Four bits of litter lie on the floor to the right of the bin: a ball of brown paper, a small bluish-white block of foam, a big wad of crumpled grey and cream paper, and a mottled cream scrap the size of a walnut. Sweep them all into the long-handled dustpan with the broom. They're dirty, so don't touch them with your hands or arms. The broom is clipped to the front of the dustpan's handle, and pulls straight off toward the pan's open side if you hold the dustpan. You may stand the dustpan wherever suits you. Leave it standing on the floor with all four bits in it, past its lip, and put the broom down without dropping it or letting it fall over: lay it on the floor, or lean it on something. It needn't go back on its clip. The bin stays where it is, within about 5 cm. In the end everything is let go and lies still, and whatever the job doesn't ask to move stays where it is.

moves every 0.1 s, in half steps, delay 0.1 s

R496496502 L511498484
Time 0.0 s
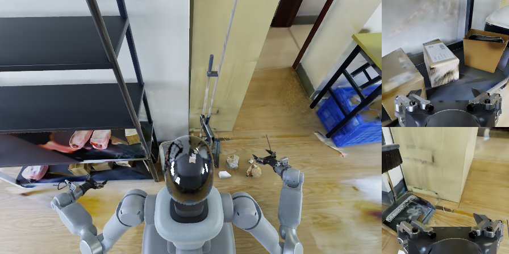C556 R615801404471559576594503533097e608769260 L356839378539564567585503448097e395775267

R492492504 L523496471
R484486509502496500500 L550492448500502498500e521476425
R479480513e526476503 L571486435e528464403
R473474515500494502492e534468504 L599482438504510496491
R469474513500492500492 L620468455508516492491
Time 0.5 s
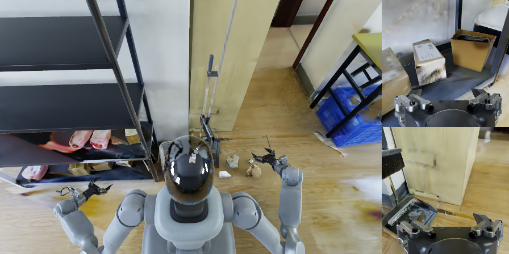C556 R611797406469558575594505535095e610766261 L370837365542562566584502446095e400771254

R463468518502492500489 L627456478510520490484e523468441
R457464522502492500493e531472517 L629454488510522490489e504458448
R455458524502490500490e541462520 L633460490510524490484
R453462522500488498493 L631458492513524489489
R453460522500490500490 L633458488511524488484e503470470
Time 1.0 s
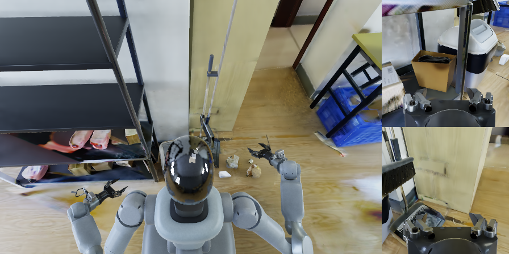C556 R601789411463557573591505542080e618760265 L402826361559551563573500431072e406766242

R451456524502490502493e539460528 L631456490511522488489e491460470
R453458524502490502490e543448526 L632458494511522488484
R455464522500488498493 L632456502511520488489
R453462522502490498490 L629452514513514489486e506494490
R453458524502490500493 L627452524513510489491e504498496
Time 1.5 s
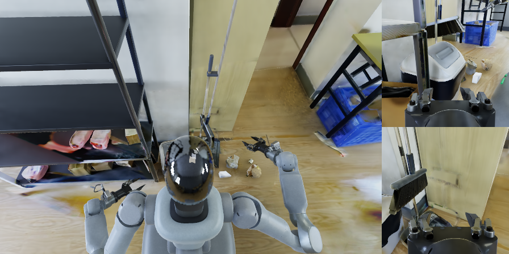C556 R590778418457555571587505549067e626751273 L434815361573539557561501421050e409763238

R451460522502490502490e540436536 L625452532511508488490
R455460524502490500493e546418536 L620452544510506490493
R455466520498490496490 L617450557510500490492
R453462522500490498493 L611448565510496490495
R453462522502490500490e530422543 L607448573511492488495
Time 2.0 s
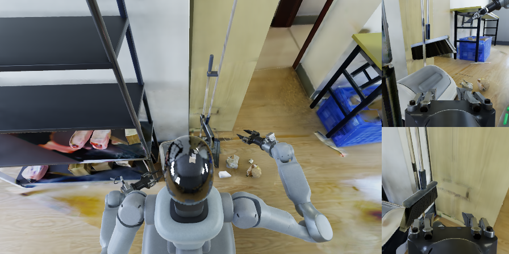C556 R579768423451554568583506555054e633740281 L461806372577529557559502420038e413768240

R455464522502490500493e532400542 L601450579511490488500
R459466522500490498490 L600450581510490490500e518546547
R457466522500490498493 L598450583510490490500e508544554
R459466522500490498490 L601452577508492490495
R459468522500490498493 L599454579508490490495
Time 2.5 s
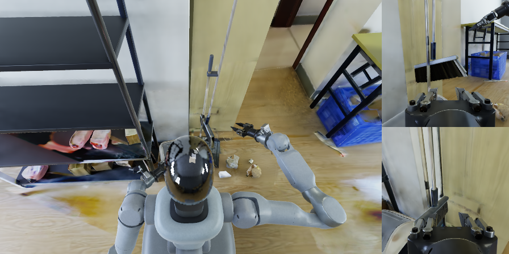C556 R565756430442550565577508563039e638715294 L488793395572517568568504427033e422782253

R461470524500492496490 L598452581508488490494e529548573
R457474524498492496493 L596454582508486490500e520544581
R453476528500490498492 L594460582508484492500
R450478534502492498495 L590458588506478492500
R452492536500494498494 L580460592506468494500e583532574
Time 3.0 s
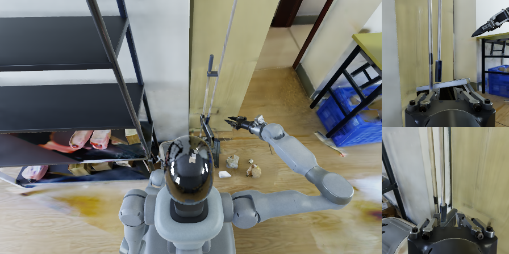C556 R554750437438550561573508568027e635690308 L511782418560507580579504439028e435793272

R450498536500494498500 L570460593506460494500e566524583
R458508534 L554472581504458498500
R465510530 L543478572502458500500
R473512525 L531486559502462502495e501510620
R477512521 L528486553502466502495e496502632
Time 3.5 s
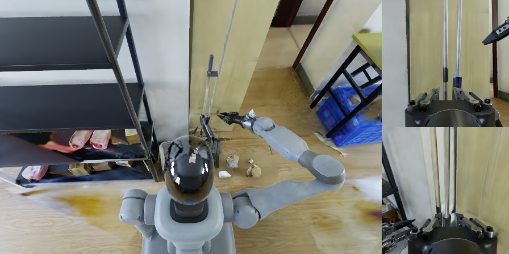C556 R544751444437550559571507570023e629681321 L520773440524502597597503476026e447798293

R483510515 L520494537502476504500
R485508511 L519496527502484502500
R492502508 L509504512500492500500e498494544
L508500504e493498522
hold
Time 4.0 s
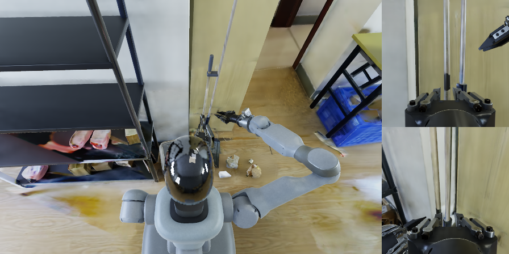C556 R542753447437551559571507570023e627679326 L522772446511501599599504489023e448797311

hold
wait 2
R490510510 L501500512
R479518521 L503498524
R467528531 L504496540e489488556
R460530540 L508496548e487484569
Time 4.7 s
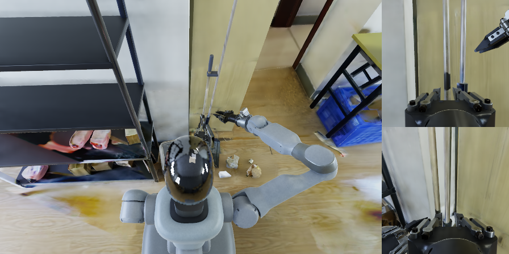C556 R539755450437550559571507570023e625679330 L523772450511501599599504489023e448797314

R458530538 L504494548
R460526536 L506498542
R467522531 L504500536e488484551
R471520527 L505496532e481480557
R483510515502498500477 L501496518500500504478
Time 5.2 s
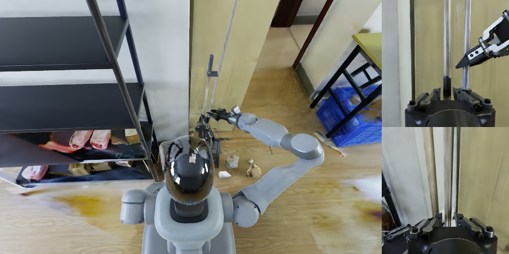C556 R530762458437550559571507570023e618679343 L524771460511501599599504489023e446793327

R494502504502498500477 L502500504500500502478
R500500500500500498486 L502502498500500500486
R502500502500500500488 L500500498500500500486
R502500502500500500488 L500500498500500500486
R504498502500502500488
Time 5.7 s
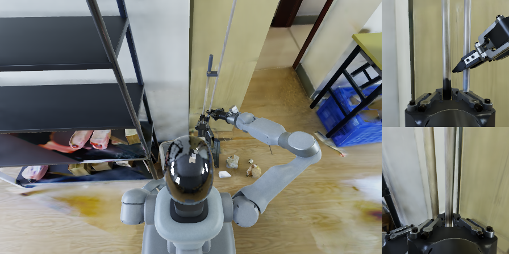C556 R528763459436550559571507571013e616679345 L524771462511501599599505489015e445792331

R502500500
R502500500
hold
hold
R520500499
R538500496
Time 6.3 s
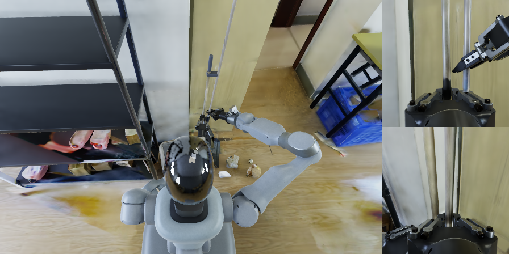C556 R529763459436550559571507570013e617680344 L525770462511501599599505489015e445792331

R558500497
R574500499 L490504506
R584504502 L482506509
R576504497 L488506507
R568504493
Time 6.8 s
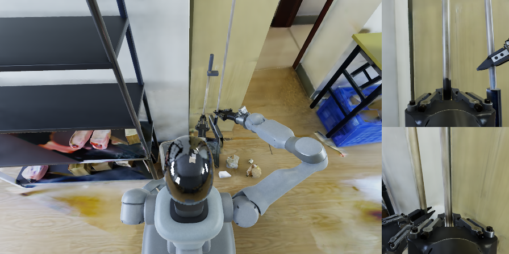C556 R543762458436550559571506570014e622681337 L524770462511501599599505489015e445792331

R568506491
R564508493
R558512493
R536514494
R518516495
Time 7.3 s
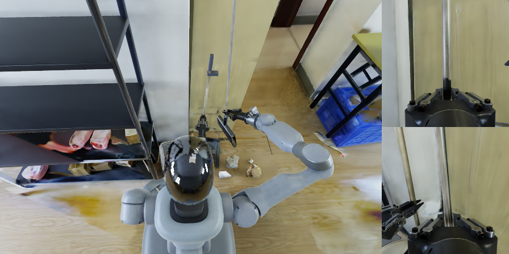C556 R556760458436548560571506570015e626683332 L524770462511501599599505489015e445792331

R506518492
R504518490
R504518492
R498508496
R494494500502498500488
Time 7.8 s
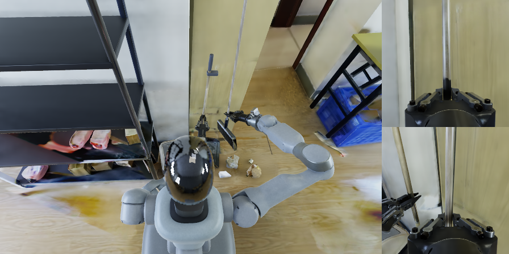C556 R558764456437551559572507569013e626684331 L524770462511501599599505489015e445792331

R496494502502498500488
R498496500500498500488
hold
hold
hold
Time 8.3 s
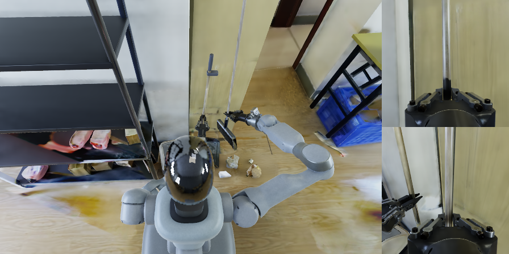C556 R557763456437550559571507570013e627684331 L524770462511501599599505489015e444792332

hold
R518504497502502500490 L502492500
R538508492502504500490 L504484500
R579520482502510500490 L510480500500506500490e472484533
R607528473504514500490 L518476501502512500490e456480542
R628532468504516502490 L522478501504518500490
R636536464504516502490 L528482499502522498490
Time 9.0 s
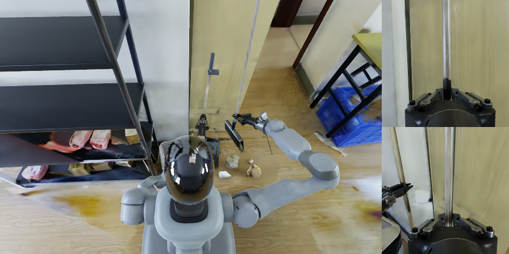C556 R573766453441549564575504566013e632690321 L526770463516503599599505484015e439789336

R638542462508522500490 L524484501502522498490e455480528
R634548454508526500490 L524482501504522498490e452476532
R611564435510534502490 L526482499506522500490
R594574424514540505490 L526484497504522500490
R546584412518544509490 L524486497502522498490
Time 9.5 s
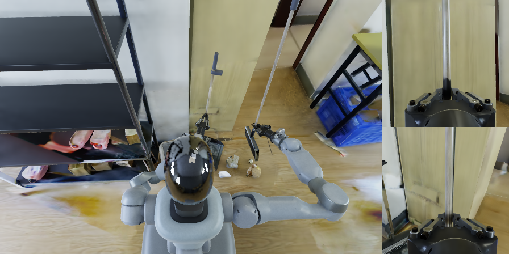C556 R608781439461544581589495545013e636714292 L532770463536503593593505464015e429785342

R520580413520548509490e445642351 L522484497502522498490
R484574411522546507490e439592379 L522484497504522498490e467476523
R468576410520546503490 L520484499504522498490e469476525
R454586408518544505490 L520488497502520500490
R450590406516544507490 L518490497502516500490
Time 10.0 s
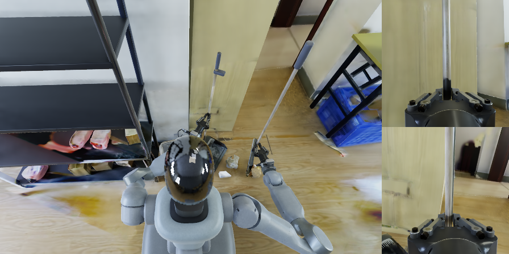C556 R611800417501526597600490501013e623747262 L537770463553503585585504447015e422781346

R454586416514542507490 L514494497504510500490
R455580424514538507490 L510502496504508500490
R467560442510528506490 L510506494
R476550459506520506490e425552473 L504504496
R487520481504510502490e457528486 L506502496
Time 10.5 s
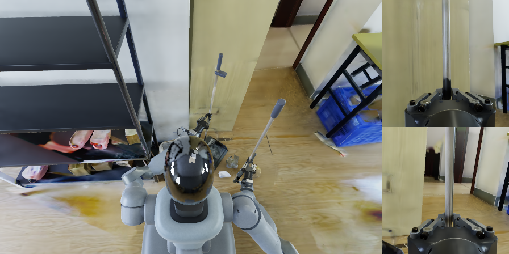C556 R604815401529515594596493471013e605765251 L539770463557501582582505443015e421780347

R492508494 L506500494
L506502494
L506502494
R496498500 L506500494
R496498500 L506500494
L504500496
L504500496
L504500496
L504502498
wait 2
R492514496
R482528489496500500490
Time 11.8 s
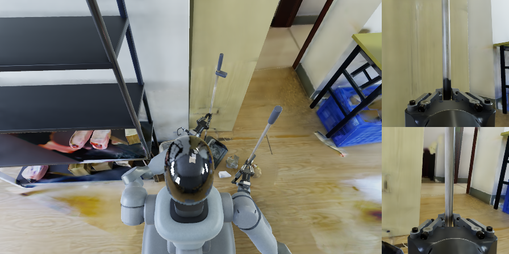C556 R603817400531515594595494470013e600768249 L539770462557501582582505443015e421780347

R467560478492500502490
R455580472490500502490
R455586474490500502490
R461580480490502502490
R476558507496506502490e451540514
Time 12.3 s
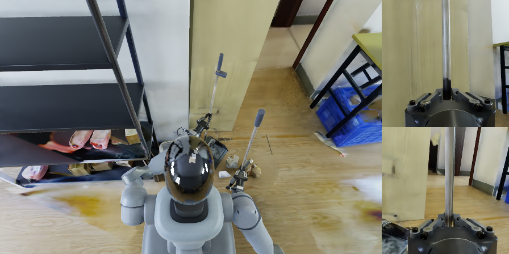C556 R593833395531521593595493470013e592774250 L539770462557501582582505443015e421780347

R485544527498510502490e449550526
R492526550502514502490
R493514562504514500490
R491508570506514500490
R491510568504516502490
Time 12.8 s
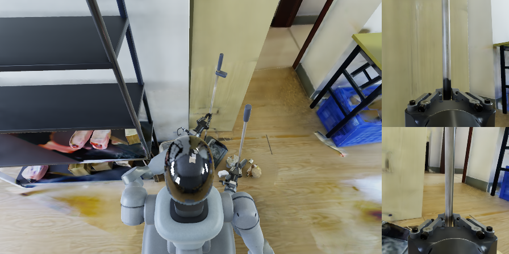C556 R591838407541519589591494460013e581786260 L539770462557501582582505443015e421780347

R491512556504514502490
R490510546504510502490
R495510522
R498506506e505502512
R500506498e512498505
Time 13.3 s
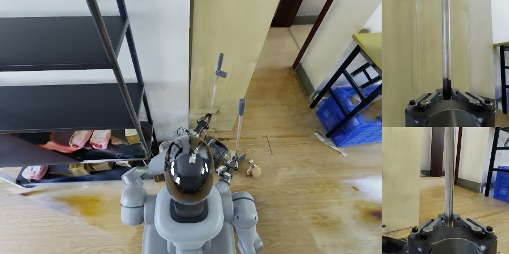C556 R590839416548517586588496452013e574793270 L539770462557501582582505443015e421780347

hold
hold
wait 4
R489502512502502500490
R479502523506502500490
R454498546508502500490
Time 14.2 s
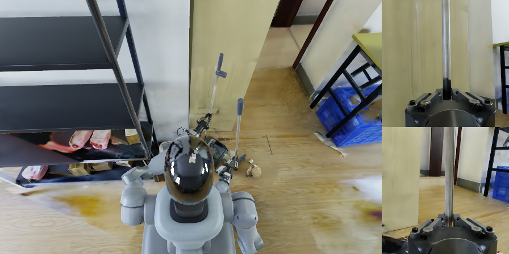C556 R588839419548515586588497452013e573794275 L539770462557501582582505443015e421780347

R437498557506502500490e477520569
R419492566e478518577
R409488568
R430490551502498502490
R448492538
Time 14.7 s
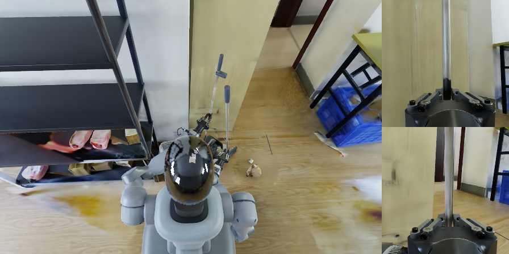C556 R572836434549512587587499451013e567798288 L539770462557501582582506443015e421780347

R475500517e507500530
R490500506e517498519
R506492492498496496490
R521486481498494498490
R546472462496490498490
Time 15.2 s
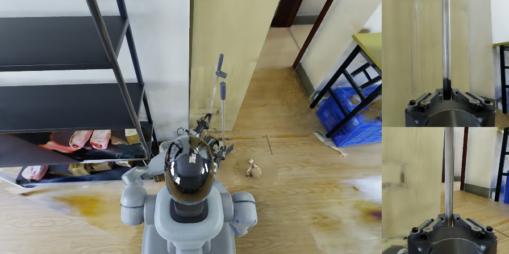C556 R570836435547513587588499452013e569797291 L539770462557501582582506443015e421780347

R564458451494486496490e605464437
R585444446496482494490e627444428
R592436448498478492490
R610436449498476492490
R618436455498474492490
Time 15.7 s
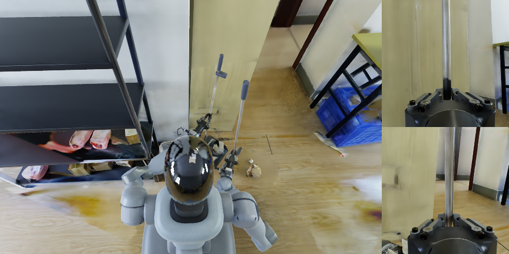C556 R589826421532517593595495469013e597781274 L539770462557501582582506443015e421780347

R626438458498474490490
R628444460498472492490e606360457
R634460458498472492490e588362468
R644468457500472492490
R646482457500472492490
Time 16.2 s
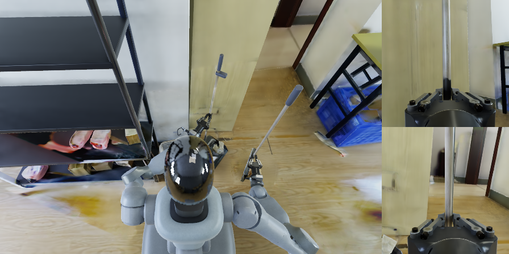C556 R619816410506517598600493495013e622753264 L539770462557501582582506443015e421780347

R650490457500472492490e522446495
R642502460500474494490e498500494
R644510459500482498490
R612552467500490500490
R581586478500494500490e458610540
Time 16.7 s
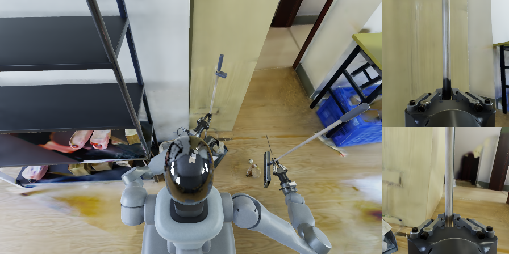C556 R646816402484516597598491517013e626746265 L539770462557501582582506443015e421780347

R543610482500498506490e440628541
R533612485500508508490
R516588493500506506490
R510564492e460560542
R510534494e473536521
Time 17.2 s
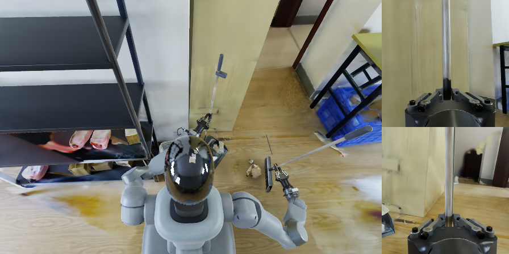C556 R653838400480515597598494521013e616768277 L539770462557501582582506443015e421780347

R512508497502506504490
R506500498
hold
hold
hold
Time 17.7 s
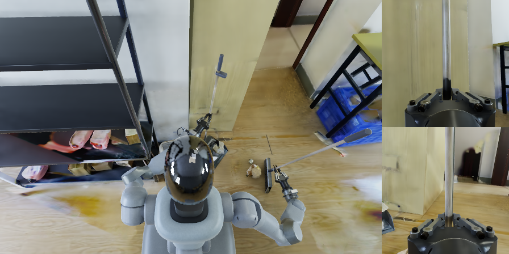C556 R654841399482515597598495519013e613772279 L539770462557501582582506443015e421780347

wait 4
R484500507
R467500515502502502490
R433500523
R411502528504500504490
R394498531506500504490e448536464
R390500531e436544465
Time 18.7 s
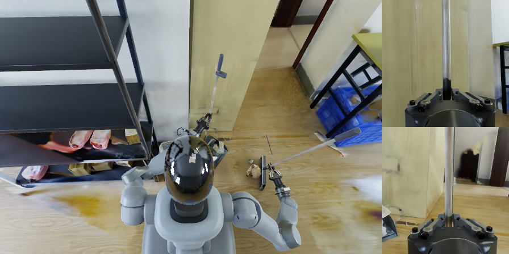C556 R640841405484513598598496517013e609774273 L539770463557501582582506443015e421780347

R393496527
R389496525
R385496523
R381496523e441530477
R383496523e435534483
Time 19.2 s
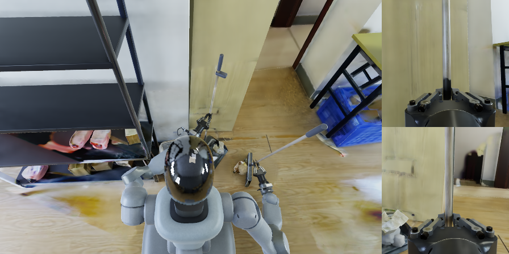C556 R614841411484512598599496516013e597781267 L539770463557501582582506443015e421780347

R391496523
R413496518
R431496513
R466498506
R484498501
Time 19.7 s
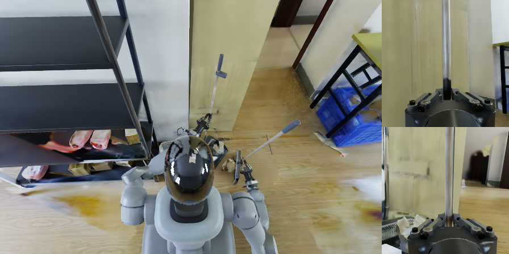C556 R596841415485512598599497516013e588785264 L539770463557501582582506443015e421780347

R496498500
R496498500
R496498500
R496498500
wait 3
R480500503500502500490
R462500508
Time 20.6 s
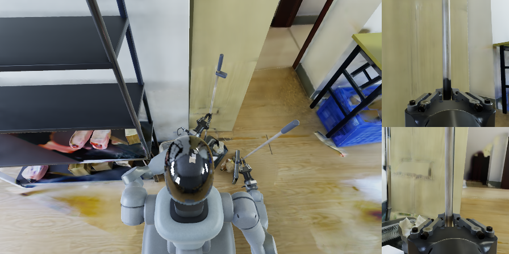C556 R595841415486511598599496515013e585786264 L539770463557501582582506443015e421780347

R425498515502504502490
R407496520502508502490
R395492527502508504490
R398490531502508506490
R406488536502510506490
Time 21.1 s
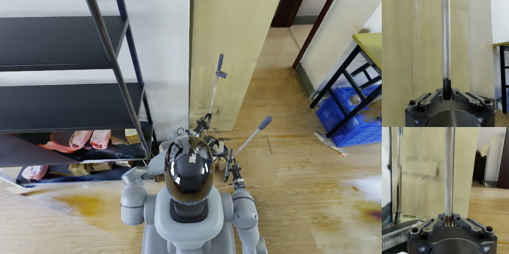C556 R577841419491511599599496509013e576790264 L539770463557501582582506443015e421780347

R410488536502510506490e465518524
R427488531504508506490e489512526
R439492523502504504490
R469498513
R488498503e506500506
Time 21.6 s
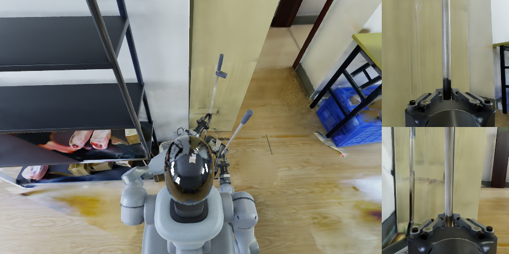C556 R559839426498510599600500501013e569793268 L539770463557501582582506443015e421780347

R498498502e512498505
R496498502
R498496504
R498498502
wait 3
R518496495
R537492488500502500490
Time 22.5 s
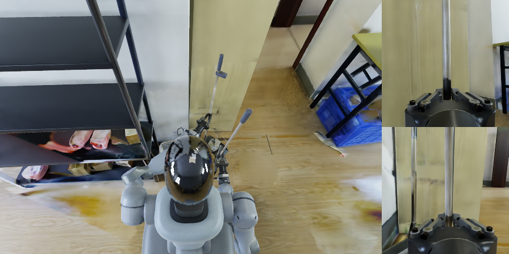C556 R560839426498510599600501502013e571792268 L539770463557501582582506443015e421780347

R573486477500506498490 L500502500498500500531
R595484470500508496490e559474475 L500502500498500500531
R613482473500518494490e551476476 L500498500500500498526
R615484479498526494490 L496492502500498498509
R600490495496538496490 L488494489
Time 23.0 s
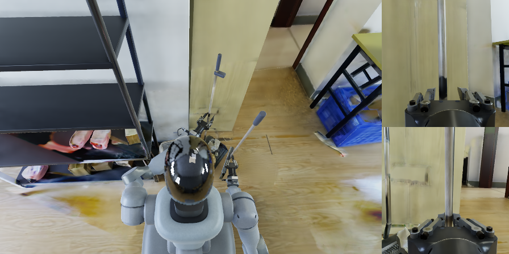C556 R580836421508510599600498492013e577790264 L540772462558502582581505442044e420780346

R590496506494546496490 L481494475e472498489
R573496515496548498490 L466500456e455500472
R573496517496550498490e467526555 L459502440
R577502518494550498490e483524569 L457500432
R571504519494546496490 L457496432
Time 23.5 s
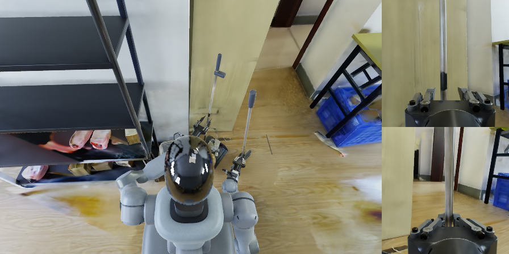C556 R606835422553514584585493448013e568795274 L532773451557503582582505443045e411780340

R575504517494546496490 L466496446
R579508516492548498490e481518601 L476494461
R583508516492550498490e495510614 L487492481
R583504520492548494490 L494494494e499506486
R582512538486544493490 L496496500e502506490
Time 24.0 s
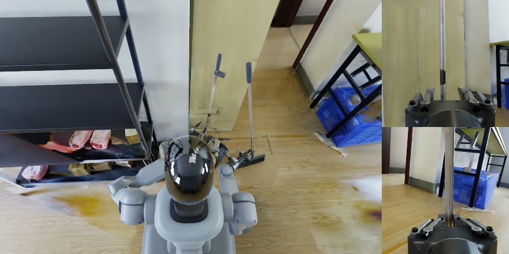C556 R624834425581515556558488419013e564798297 L526773443557502582582505443045e404780333

R582522552480540495490e502470668
R559530575476524497490e517454661 L500494500
R538534590470506497490 L500494500
R519538559474500497490
R509534524482502499490
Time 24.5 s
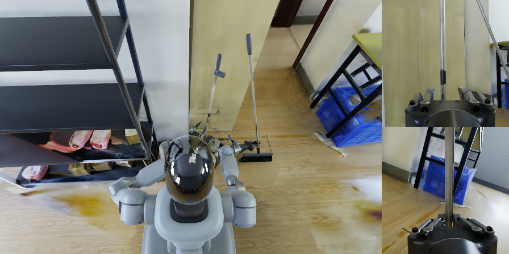C556 R639838443592519534538471412013e563789334 L526773443557502582582505443045e404781332

R502534508488502499490
R500528510490500500490
R500516506494500500490
R500508498
R498504496e510500496
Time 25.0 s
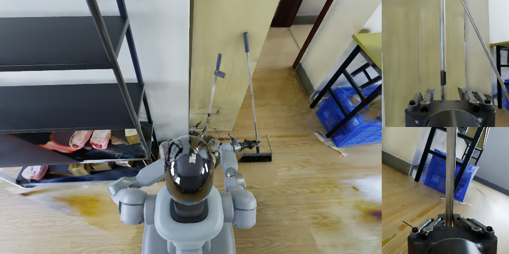C556 R639843445592522532538466414013e562784344 L526773443557502582582505443045e404781332

R500502496e510500496
R502496500
hold
R500504496
hold
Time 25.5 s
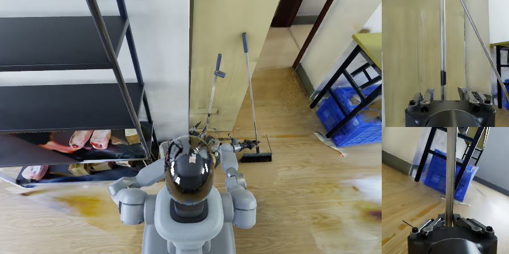C556 R638843445592522532538466414013e563784344 L526773443557502582582505443045e404781332

hold
hold
hold
R502502500
R500506500
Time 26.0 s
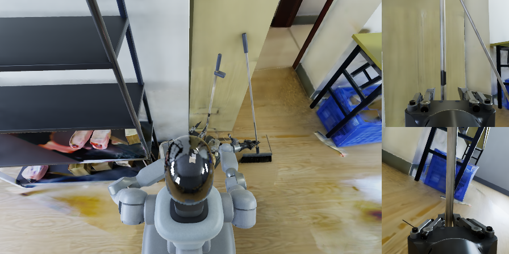C556 R638844445592522532538465414013e563784344 L526773443557502582582505443045e404781332

R500504500500500500540
R498504500500498500540
R498502500500498500536
R498502500500500500517
R500502502500500500505
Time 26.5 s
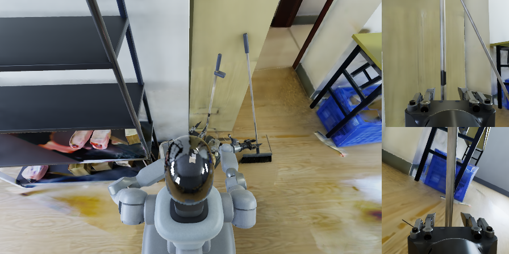C556 R639844445592521532538465414053e563784343 L526773443557502582582505443045e404781332

hold
hold
hold
R478498493
R459494486
R429486475502498502500
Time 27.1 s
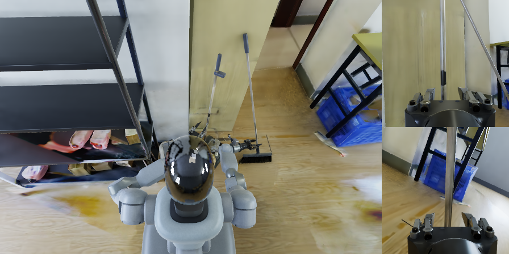C556 R635844443592521532538464414054e564787338 L526773443557502582582505443045e404781332

R409478466504496504500
R440470453511482515500e534552367
R480462447519472525500e582542332
R523446437523466527500
R529438443525464529500
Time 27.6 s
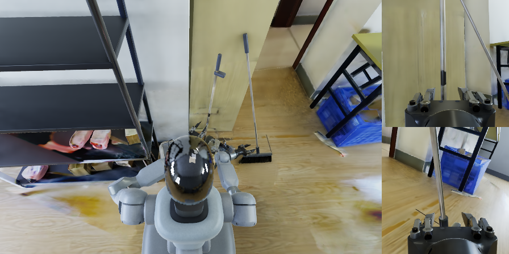C556 R624841431580533550557480421054e571795309 L526773443557502582582505443045e404781332

R533440443523470525500
R532446447519472523500
R524458463515480517500
R523466471510488508500
R509482488506494504500
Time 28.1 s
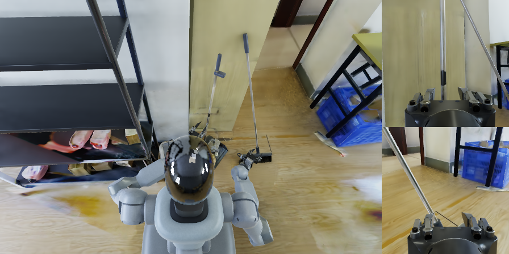C556 R628832420560538570575504434054e588790280 L526773443557502582582505443045e404781332

R508492494
R502498500
hold
hold
hold
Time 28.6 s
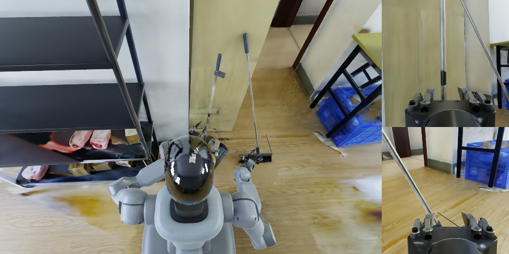C556 R629831419560537571575504434054e589789277 L526773443557502582582505443045e404781332

hold
hold
hold
hold
hold
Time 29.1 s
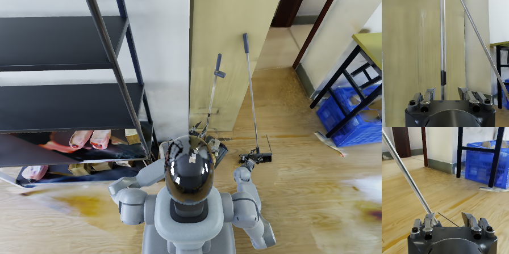C556 R629831419560537571575504434054e589789277 L526773443557502582582505443045e404781332

hold
hold
hold
hold
hold
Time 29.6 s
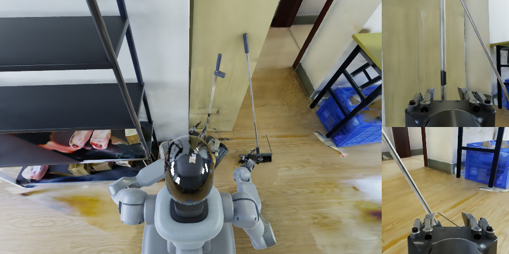C556 R629831419560537571575504434054e589789277 L526773443557502582582505443045e404781332

done
